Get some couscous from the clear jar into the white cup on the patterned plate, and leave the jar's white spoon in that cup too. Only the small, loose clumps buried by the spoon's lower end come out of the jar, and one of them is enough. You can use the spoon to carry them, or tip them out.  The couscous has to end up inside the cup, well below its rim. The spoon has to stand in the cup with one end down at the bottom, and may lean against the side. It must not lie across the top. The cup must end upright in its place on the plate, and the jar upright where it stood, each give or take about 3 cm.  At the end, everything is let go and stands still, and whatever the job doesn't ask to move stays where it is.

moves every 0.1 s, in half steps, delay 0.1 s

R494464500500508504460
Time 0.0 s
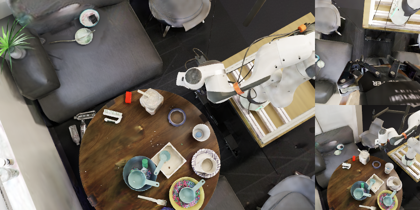C578 R555827345519597518558503419088e655724349

R486428501503516508460
R478378499503528514460
R472342498505536518462
R457326493505544522471
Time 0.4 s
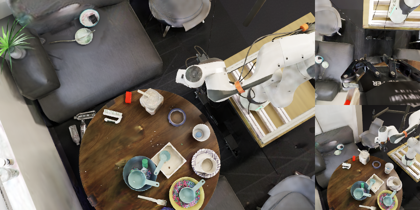C578 R552819346516597518552507415061e656724349

R447324489506548524481
R423344481506552524491
R402362474506556524500
R373396464505558522500
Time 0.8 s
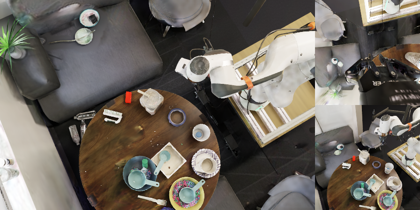C578 R544793344506598518530515406036e658724349

R351424456505558520500
R334458451505556518500
R324482448505554516500
R318500446503552516500
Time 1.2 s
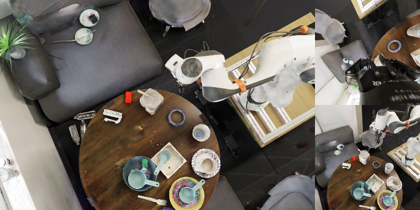C578 R525782338498598520501520402037e645724344

R312506446503550518500
R312510446503548520500
R312508446503548522500
R339504455503540520500
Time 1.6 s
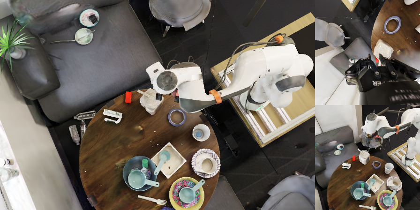C578 R501784331494597524476521405037e623729336

R363500461503534516500
R408494474503522510500
R447488485502514506500
R476484494502508502500
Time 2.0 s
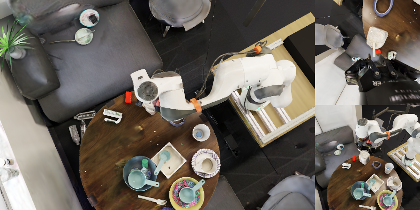C578 R483786325490596525461520410037e607737331

R490482499502506502500
R496484500
R498488500
R498492500
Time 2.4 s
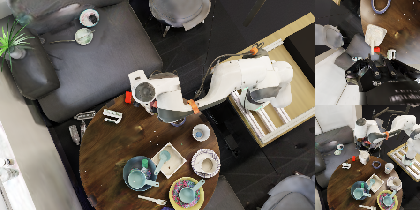C578 R481785325490596526459519411037e604739330

hold
hold
hold
hold
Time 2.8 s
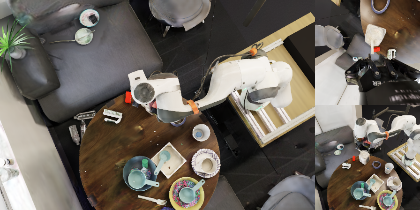C578 R481784325490596526458520412037e603740330

hold
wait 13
R501530508
R499560516
R495578520
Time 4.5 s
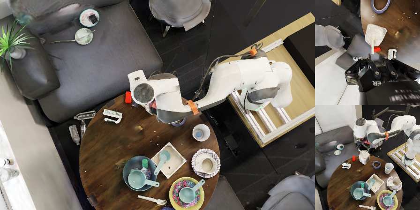C578 R481785325490596527458521412037e603740330

R493582520498502500500
R495572518
R495562516
R497542510496500504463
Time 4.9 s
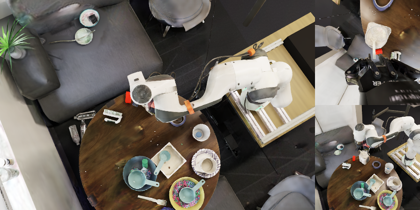C578 R480796328492596528458522412037e603740330

R498526506496500504463
R498512502496500504466
R500504502496500504476
R498502502496500504485
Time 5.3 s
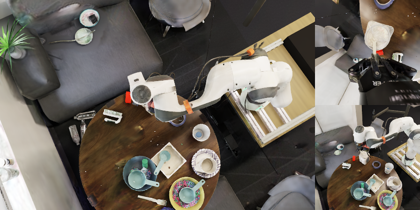C578 R480800329492596528458522412013e603739331

R498504502496500504488
R500504500498500504488
R500504500498500502488
R500504500
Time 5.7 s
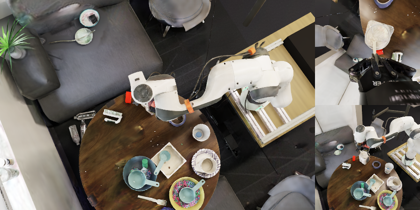C578 R480800329491596527458521412012e604739331

R498504498
R498504498
hold
R493480492498492504490
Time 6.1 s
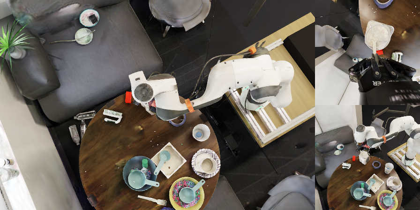C578 R480800329490596527457520412012e605738331

R489458485496482506490
R484416475493464513490
R486382467489448517490
R489358463487440519490
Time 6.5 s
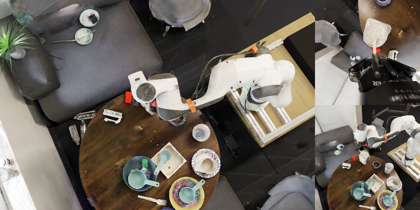C578 R477795327483596524465517408012e607737332

R495348458485434519490
R524372434485436517490
R546396413487438517490
R579440391489448513490
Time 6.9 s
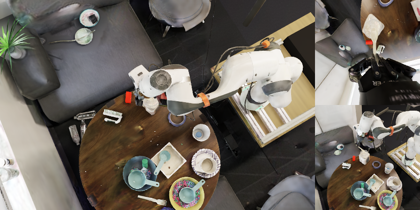C578 R477773319467594510492508401012e616732335

R604476381491456511490
R622498378493462509490
R630506379492466507490
R635506383492466507490
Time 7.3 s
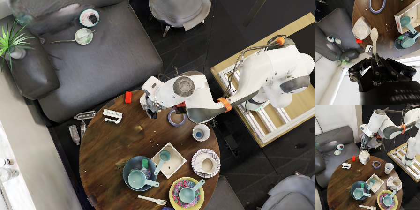C578 R489767300460592499512504401012e629727336

R633504387493468509490
R631504389493468509490
R631504391493470509490
R629502391491470509490
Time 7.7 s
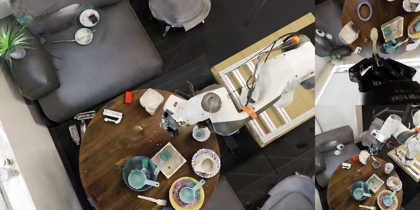C578 R508768281457590491527503404012e644724339

R627500391491470509490
R625504391491472509490
R623506392490474507490
R619516390490476507490
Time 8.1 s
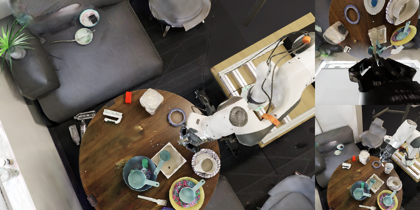C578 R527769263454587482541503409012e656724342

R617524390490478505490
R613536392490480505490
R609544395490480505490
R592540410492484503490
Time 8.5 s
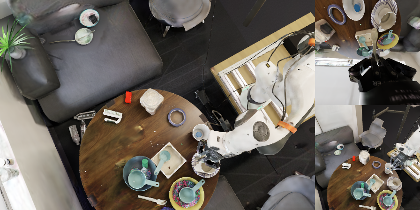C578 R546774245453584474552502414012e663725344

R575534427492488501490
R543514455494494500490
R517500477494496498490
R501488492
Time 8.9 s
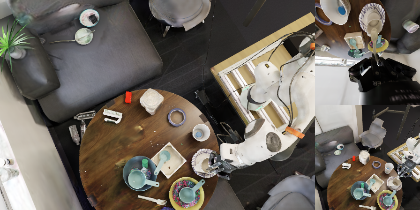C578 R557781234453583470557502418012e665725344

R496484496
R496484496
R496484496
R498486494
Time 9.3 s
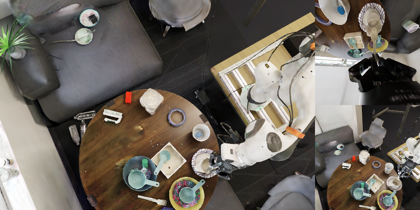C578 R557781234453583469557501418012e666725344

R500488494
R499492492
R500496494
R498498496
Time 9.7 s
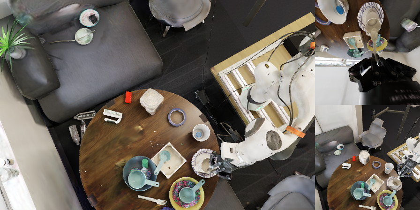C578 R557779234454583467557499418012e665725345

hold
hold
R498504498
R500504498
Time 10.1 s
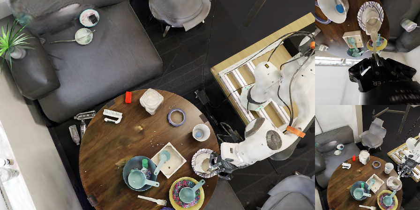C578 R557779234454582467557499418012e665725345

hold
hold
hold
hold
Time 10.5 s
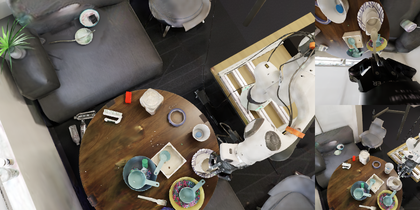C578 R557779233455583467557499418012e665725345

hold
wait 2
R500534500
R500568498
R500608498
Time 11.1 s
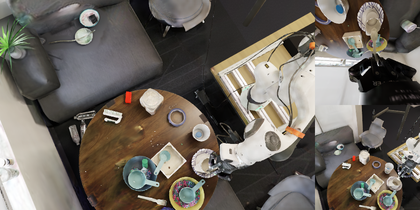C578 R557781233455583468558499418012e664725344

R500632496
R498630500
R496616504498504506490
R494586506498506506490
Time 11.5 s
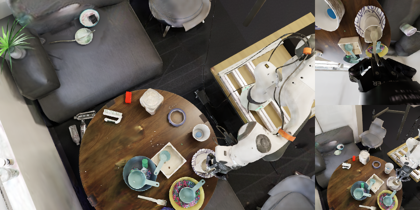C578 R558798232457585468559499419012e661724342

R494564506498506506490
R494548506496504506490
R494540506497504508490
R494528506497504508490
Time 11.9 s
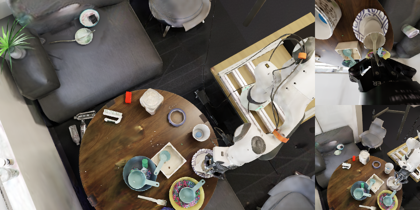C578 R558809232457585468559499419012e658724339

R494518506496504506490
R496508506496504506490
R494504506496504506490
R496504506496504506490
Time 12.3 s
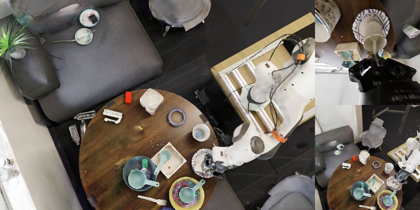C578 R558811232457584468559500419012e657724338

R496504506496504506490
R498504506498504504490
R500502506
R500498504
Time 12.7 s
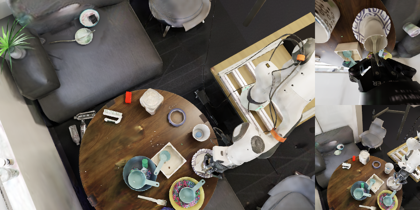C578 R557812233455583468558500418012e658724338

R500496504
R500494504
R500496504
hold
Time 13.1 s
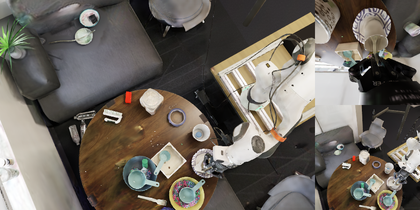C578 R557812233454583468557500418012e658724338

hold
hold
hold
R500500500500500500525
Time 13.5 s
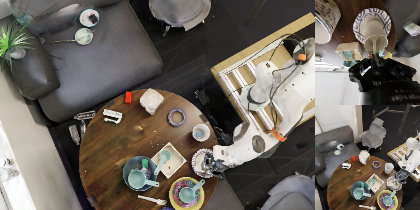C578 R557812233454583468557500418012e658724338

R500500500500500500525
R500500500500500500525
R500500500500500500516
R500500500500500500507
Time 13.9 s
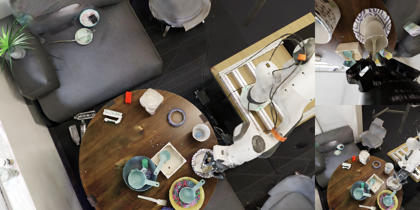C578 R557812233454583468557500418033e658724338

hold
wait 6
R504480502498514496500
R508460505494526494500
R511436511491542491500
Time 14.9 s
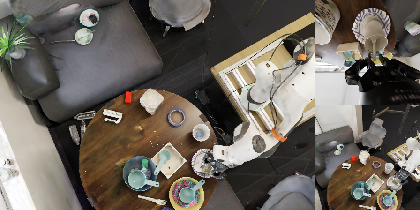C578 R557811233454583469554499416037e659724338

R513418515491552487500
R508414524489560485500
R504418526489562485500
R494432534487564483491
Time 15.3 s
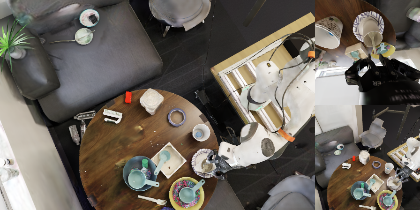C578 R559801237451584477531492405037e666725340

R488444537487564481491
R477458544485564481493
R471468548485562479500
R462482555483562479500
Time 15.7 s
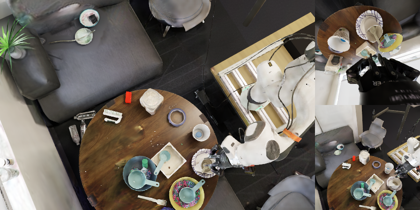C578 R556792244450585488497485401028e670726339

R456490559483562479500
R450498563483562479500
R448502564483562479500
R446504562482562477500
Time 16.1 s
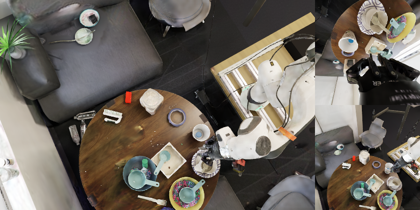C578 R548791257453588498464478409028e670726337

R444506560482560477500
R442506558480560477500
R440506556480560477500
R440508556478562475500
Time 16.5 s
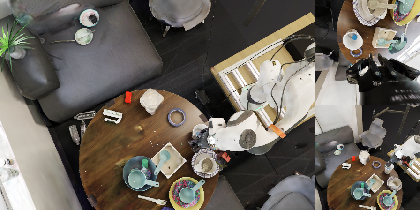C578 R540791270459591506436476427028e666725334

R438508556478562475500
R438508556478562475500
R436506556478560477500
R435506554476560478500
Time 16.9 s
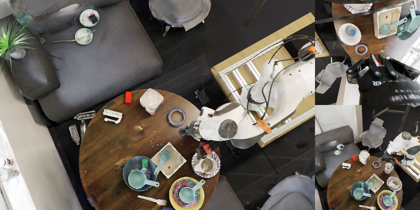C578 R531792283468594511414476454028e658724333

R435506554476560478500
R435508554476562478500
R433508553476562478500
R433508553476562478500
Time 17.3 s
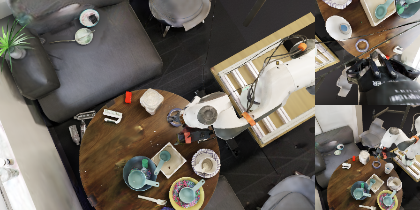C578 R522793296478597512403479486028e648724334

R431508551476562478500
R431508551476562478500
R429508551474560478500
R433508545477556480500
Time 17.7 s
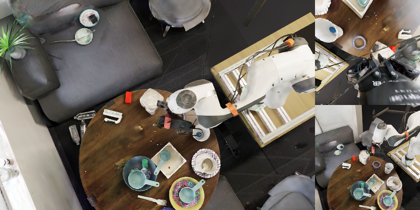C578 R513794309488599510403486520028e637725336

R437508540477552480500
R449508521481540483500
R460506505483528485500
R475504488485516489500
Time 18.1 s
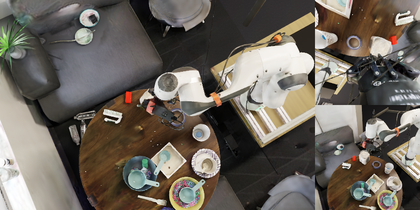C578 R505794319496600506411493545028e626727339

R487502479487508491500
R494500476489502493500
R496500476489500493500
R498502476489500493500
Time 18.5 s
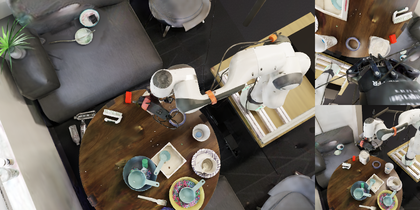C578 R503794320497600504414495550028e623729339

R498504476489500493500
R495504480492500495500
R495504486
R495502492
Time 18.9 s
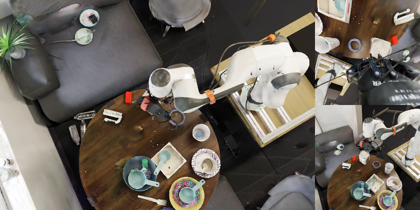C578 R503795318500600500414499551028e621729340

R500500496
hold
hold
hold
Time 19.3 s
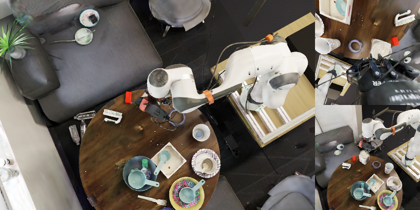C578 R502795317500600499414501551028e620730340

R502500504
R502500504
hold
hold
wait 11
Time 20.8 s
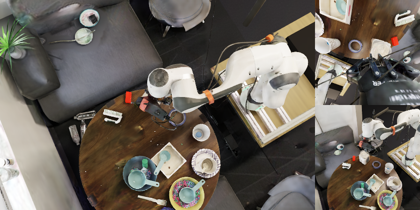C578 R502795317500600499414501550028e620730340

hold
hold
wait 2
R498522500
R498546500
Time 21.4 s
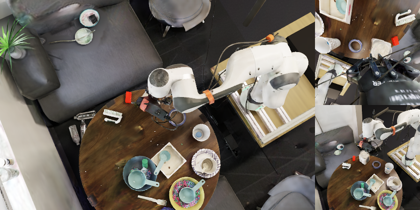C578 R503795317501600500414501550028e620729340

R498562500
R496568498
R496566498
R496562498
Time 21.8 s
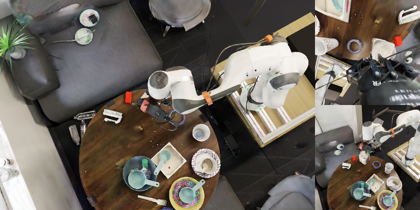C578 R503803317501600500414501550028e620729340

R494554496
R494548496
R492532495
R492518495
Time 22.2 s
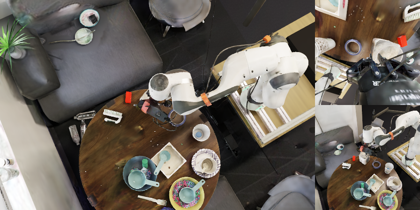C578 R504811318501600500414501551028e620729340

R490508495500498502472
R490504495500498502472
R488502495500498502475
R491504493500500502484
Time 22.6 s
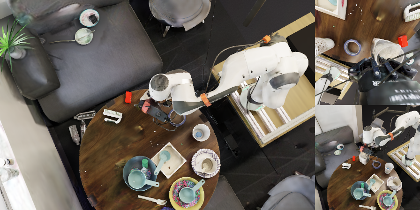C578 R503812318500600500414501550011e620729340

R495504492502500500494
R496504494502500500495
R496504496502500500495
R496504498
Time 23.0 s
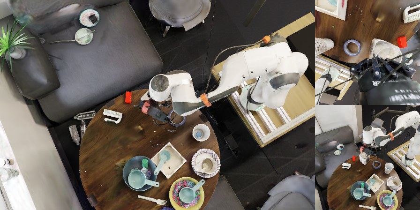C578 R503812317500600500413500550005e620729340

R496504498
R496504498
R496504498
R496504498
R496504498
R496504498
R496504498
R496504498
R496504498
R496504498
R496504498
R498480500500496500495
R498456504500488500495
R501406508500474498495
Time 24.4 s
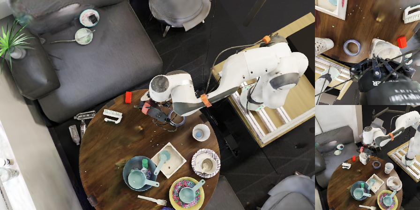C578 R503812317500600500413500549005e620729340

R503358514500462500495
R499314520498454502495
R495284522498450506495
R505288518496442506495
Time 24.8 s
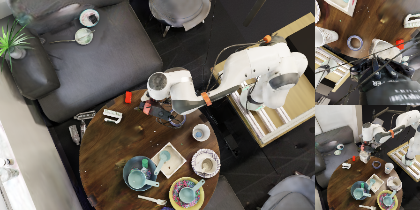C578 R504801318503600501406503534005e620730340

R515304509496438506495
R526346496496434502495
R535380486498432502495
R541414477498430500495
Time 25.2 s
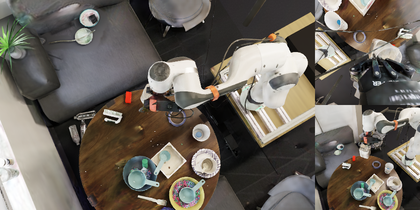C578 R506780319503600501400503505005e620730339

R544432473498428500495
R548440471498428500495
R552440470500428500495
R554438472500428500495
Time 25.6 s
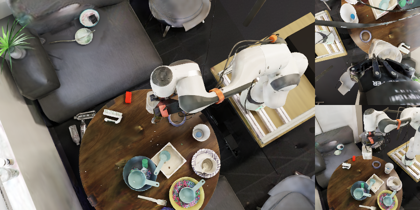C578 R510777314507600503405507471005e620729338

R554438472502430500495
R552438474506430500495
R551438477508430499495
R549438477510430499495
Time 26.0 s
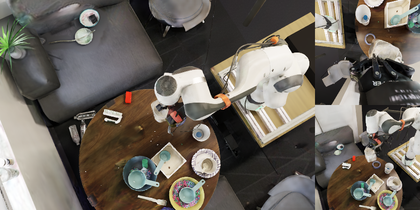C578 R516775307509599506421511440005e622729337

R547436477510430499495
R542434475512430499495
R540432475514430499495
R536430474516430499495
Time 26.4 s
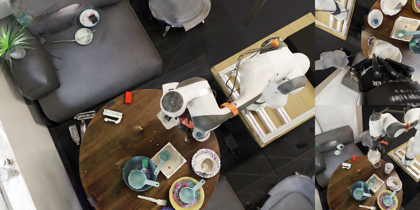C578 R522773301510598514446517418005e623729334

R534432470518432499495
R532434468520432501495
R530436464520432501495
R528440462522434501495
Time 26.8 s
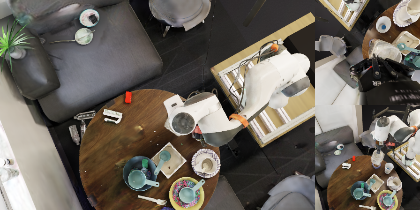C578 R527770294506596526476527407005e624729331

R526440462524434502495
R526442462526436504495
R525444460528436506495
R529450458533438510495
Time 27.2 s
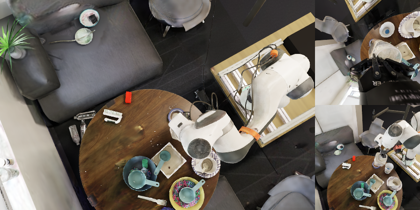C578 R530768285496593537507538408005e626729328

R531454458535438514495
R533458454537440520495
R535458452538440524495
R537458451538440528495
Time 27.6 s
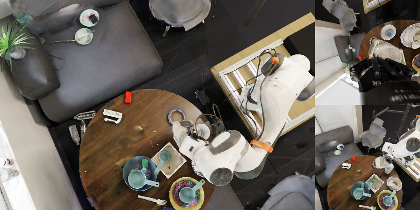C578 R534768274480586548531552420005e629728325

R539458453540442531495
R541458455542444533495
R543458455542444535495
R541460455540446535495
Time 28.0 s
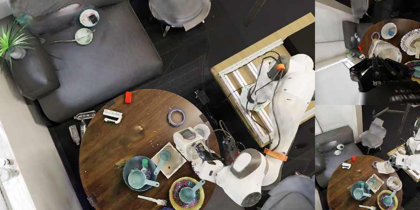C578 R541770261458574553544568441005e635727323

R539458457541450537495
R530454474534460534495
R521448489528468528495
R507442508520480523495
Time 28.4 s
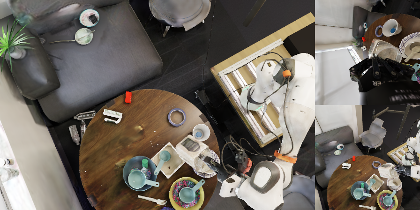C578 R547773250438559551546580463005e641726323

R495436522513488517495
R492432527509494515495
R492430527509494513495
R492430527509494513495
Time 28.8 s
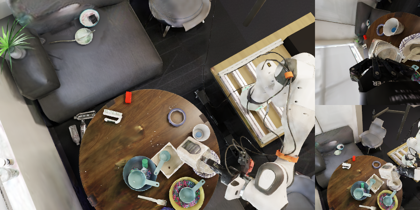C578 R549774248434556550545583467005e642726323

R492432527509494513495
R494438524507496512495
R497454520503498510495
R501472512
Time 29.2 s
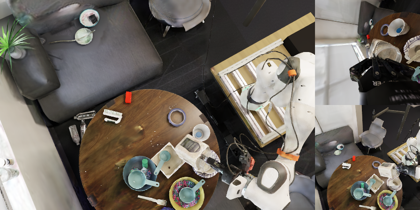C578 R548768251430551550542586471005e645726325

R500490504
hold
R498508496
R496506494
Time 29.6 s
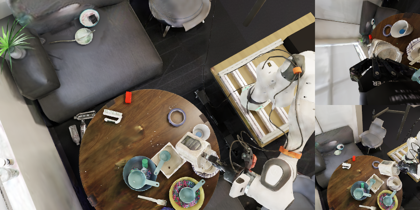C578 R548765252429549550540587472005e648725326

R498504494
R498502494
R500502494
R500502494
R503512490507500508495
R507524485513502519495
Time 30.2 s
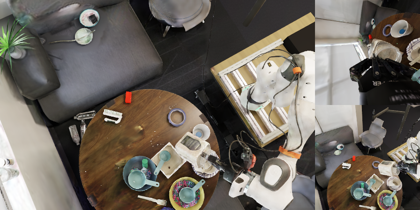C578 R548766252429549550541587472005e647725326

R515538483520502531495
R525552484524504536495
R533558486529504540495
R535556486529504542495
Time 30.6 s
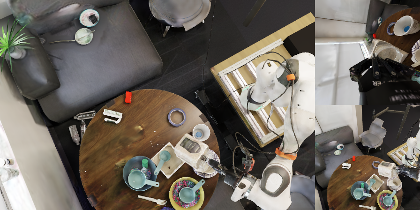C578 R549770249422534553528594481005e643726322

R537548486529504544495
R537542486529504546495
R539532485531504546495
R541524485531504548495
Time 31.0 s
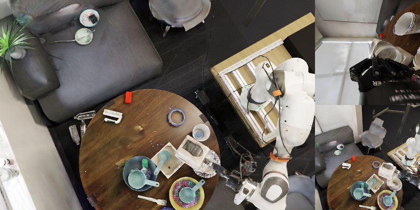C578 R552778246417509556508600495005e634730315

R543518487531506548495
R545512489533506548495
R547512489533506550495
R549510489533506550495
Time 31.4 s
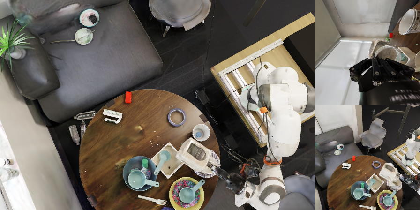C578 R556782242418483555486599510005e626737305

R551510489533504550495
R553510488533504548495
R546504497524504536495
R538498503516506525495
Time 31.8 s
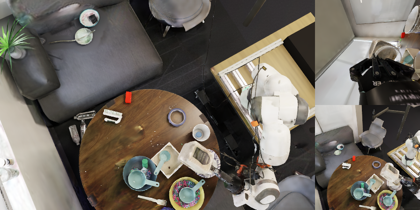C578 R560785238424460551467591523005e622744295

R531490510509506517495
R527482514507506514495
R525480514505506512495
R525482514505506510495
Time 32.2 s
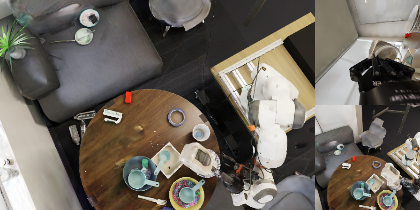C578 R561786238426454549462589526005e621747292

R513480519496504496495
R495480522487504479495
R480478529476502466495
R468474532469500454495
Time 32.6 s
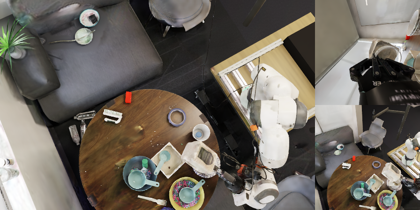C578 R563784239427456552464590526005e622746293

R462474535465500450495
R462476537465500450495
R464474534469498450495
R466474530469498450495
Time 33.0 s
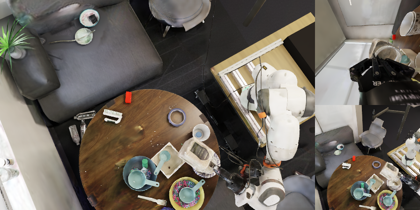C578 R558781243421482558485598509005e627737303

R470466526470496448495
R472458524469496450495
R471450516469494450495
R468444508469494452495
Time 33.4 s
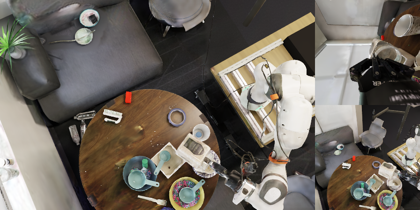C578 R552777248421512559509599492005e635730314

R460440499467494450495
R453440489464492448495
R445440482462492446495
R442442474460492447495
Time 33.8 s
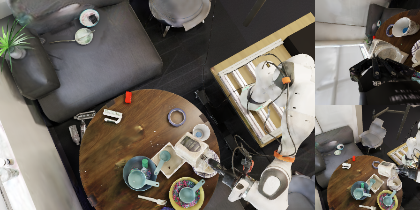C578 R547769251427540556532592476005e641727322

R448452467465492456495
R455462463470492464495
R469480460478490475495
R477494459483490485495
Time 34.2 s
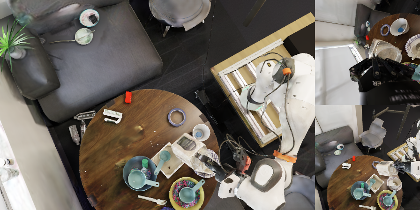C578 R541762252438561549549579464005e640726323

R483502461487492491495
R486504465489492493495
R488502467490492495495
R488500469492492495495
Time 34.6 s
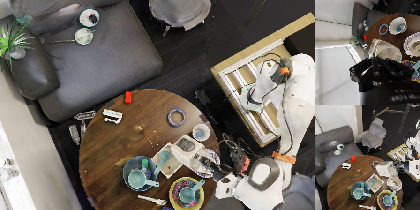C578 R540762250440564548552577463005e638727322

R490498473492492497495
R491498481494494496495
R495500490
hold
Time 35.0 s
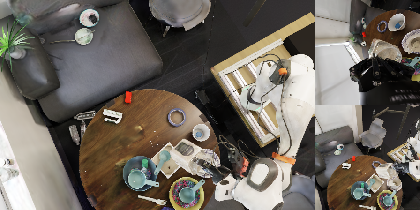C578 R539761247439567543555574462005e637727322

hold
hold
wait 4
R476502536493500490495
R454504569487498479495
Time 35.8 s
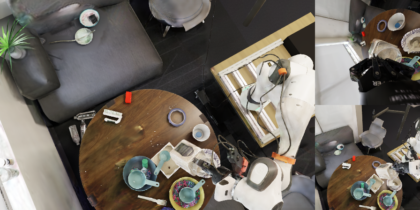C578 R539762246440568542556573461005e636727322

R429502607480498469495
R415498636478498467495
R414498648476498466495
R419502646476496466495
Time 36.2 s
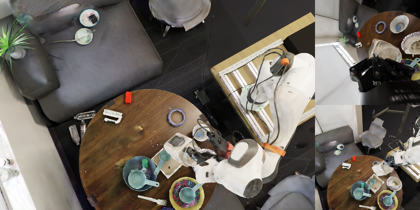C578 R527763260453581533568558455005e637726326

R429508631476496468495
R432510617474496470495
R437510600476496472495
R436508588476496474495
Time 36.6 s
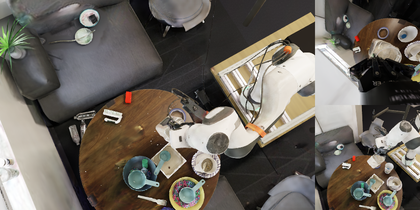C578 R515764283468592523577540450005e635726331

R433508581476496476495
R431512577478496473495
R431514579480496475495
R429514579480498477495
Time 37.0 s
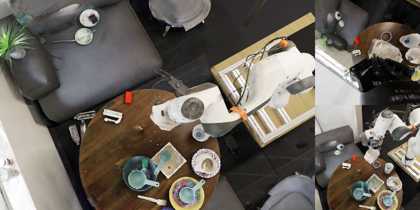C578 R505765299477596514582527449005e629727334

R427516577481498479495
R427516575483498481495
R427516575483498481495
R427518573483496481495
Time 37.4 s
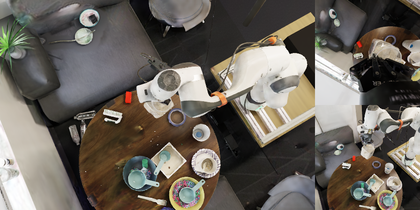C578 R495767315485599508585517450005e618731337

R436548558483498483495
R445578544485498483495
R465618516489500483495
R484646493491500485495
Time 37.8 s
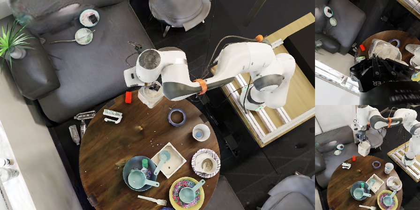C578 R486774329492600503586509450005e607736340

R494658476493502486495
R506662474495502488495
R517634477495504490495
R521604483495504492495
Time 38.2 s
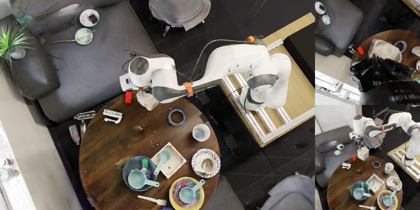C578 R482797329497600502588503452005e603739341

R521572485496506494495
R521552485496506496495
R519542485496506496495
R519540485496506496495
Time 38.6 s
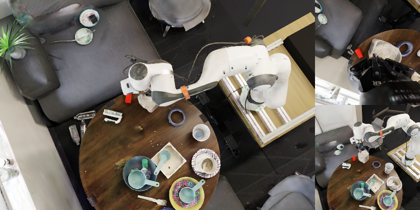C578 R482808329499600502588502452005e602739341

R519528485496506496495
R519520485496506496495
R519512485496506496495
R519510485496506496495
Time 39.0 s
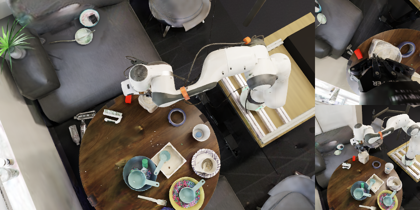C578 R483811329499600502588502452005e602739342

R519510485496506496495
R519510485496506496495
R519510485496506496495
R517508487498504498495
R513508489
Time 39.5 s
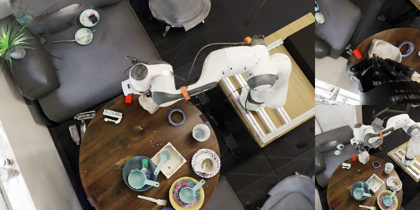C578 R484812328500600500587500451005e603739341

R510506493
R506506496
R502506500
R498506500
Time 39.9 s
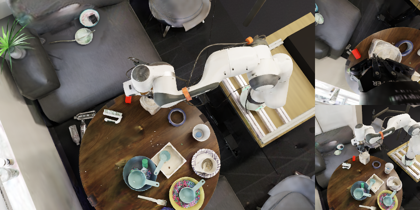C578 R485812327500600500587500450005e604738341

R498506500
R498506500
R498506500
R498506500
R498506500
R498506500
R498506500
R498506500
R498506500
R498506500
R498506500
R498506500
R498506500500500498523
R498506500500500498523
R498506500500500498522
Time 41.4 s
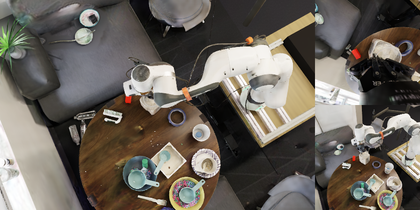C578 R485812327500600500587500450010e604738341

R498498500500500500513
R498488502
R498486504
R498486504
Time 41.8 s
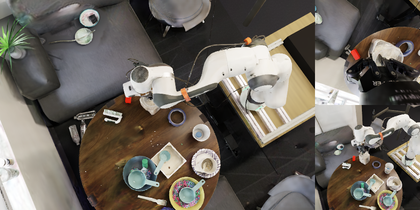C578 R485814326501600500587499450028e603739341

R498488504
R500492504
R502494504
R504498504
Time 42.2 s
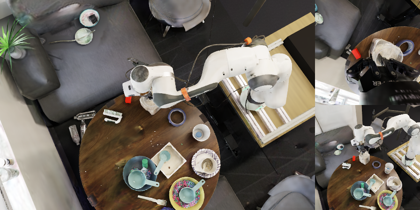C578 R484813327500600500587500450028e603739341

R504500502
R504474502
R504448502
R504408502
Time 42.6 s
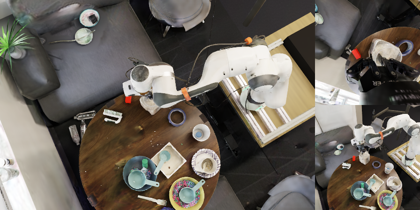C578 R485811327500600500587500450028e604738341

R504382500
R518374499
R532378498
R536404496
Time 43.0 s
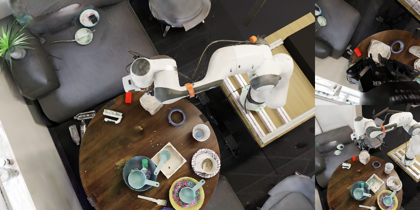C578 R487794328500600501586500449028e606737341

R536426494
R522460493
R510484493
R499500492
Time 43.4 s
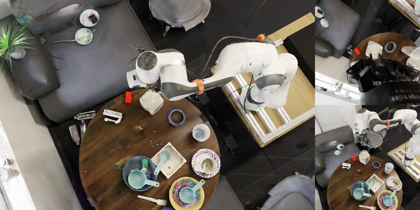C578 R493782329500600501586501449028e609735341

R495508492
R495508492
R495508492
R494508494
R494506496
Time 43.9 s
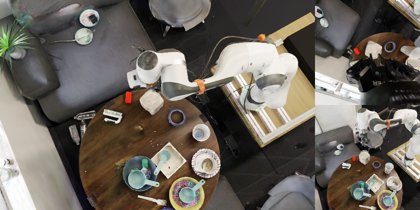C578 R493782328500600501586500449028e609735341

R494504498
R494500500
R496496500
R496496500
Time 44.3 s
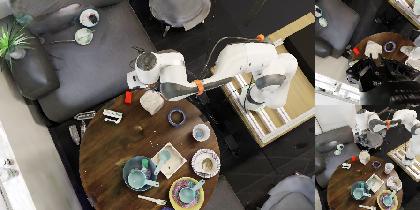C578 R493783328501600500587499450028e609735340

R498496500
hold
hold
hold
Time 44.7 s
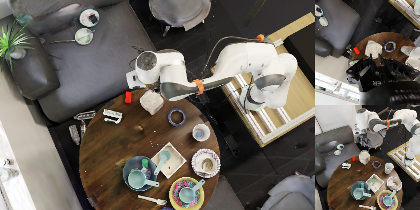C578 R492782328500600500587500450028e609735340

hold
hold
hold
hold
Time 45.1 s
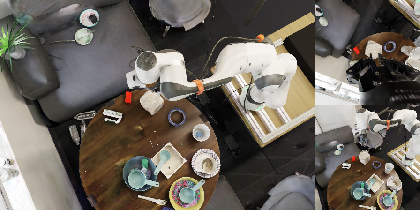C578 R492782328500600500587500450028e609735340

hold
hold
hold
hold
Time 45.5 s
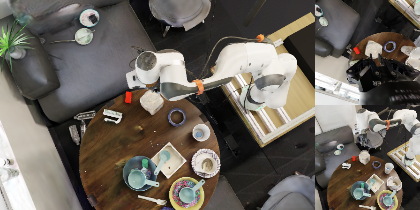C578 R492782328500600500587500450028e609735340

hold
hold
hold
hold
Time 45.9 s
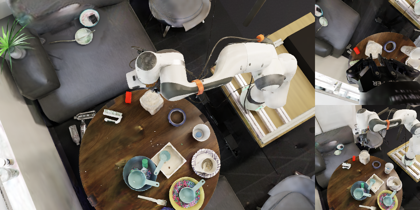C578 R492782328500600500587500450028e609735340

done
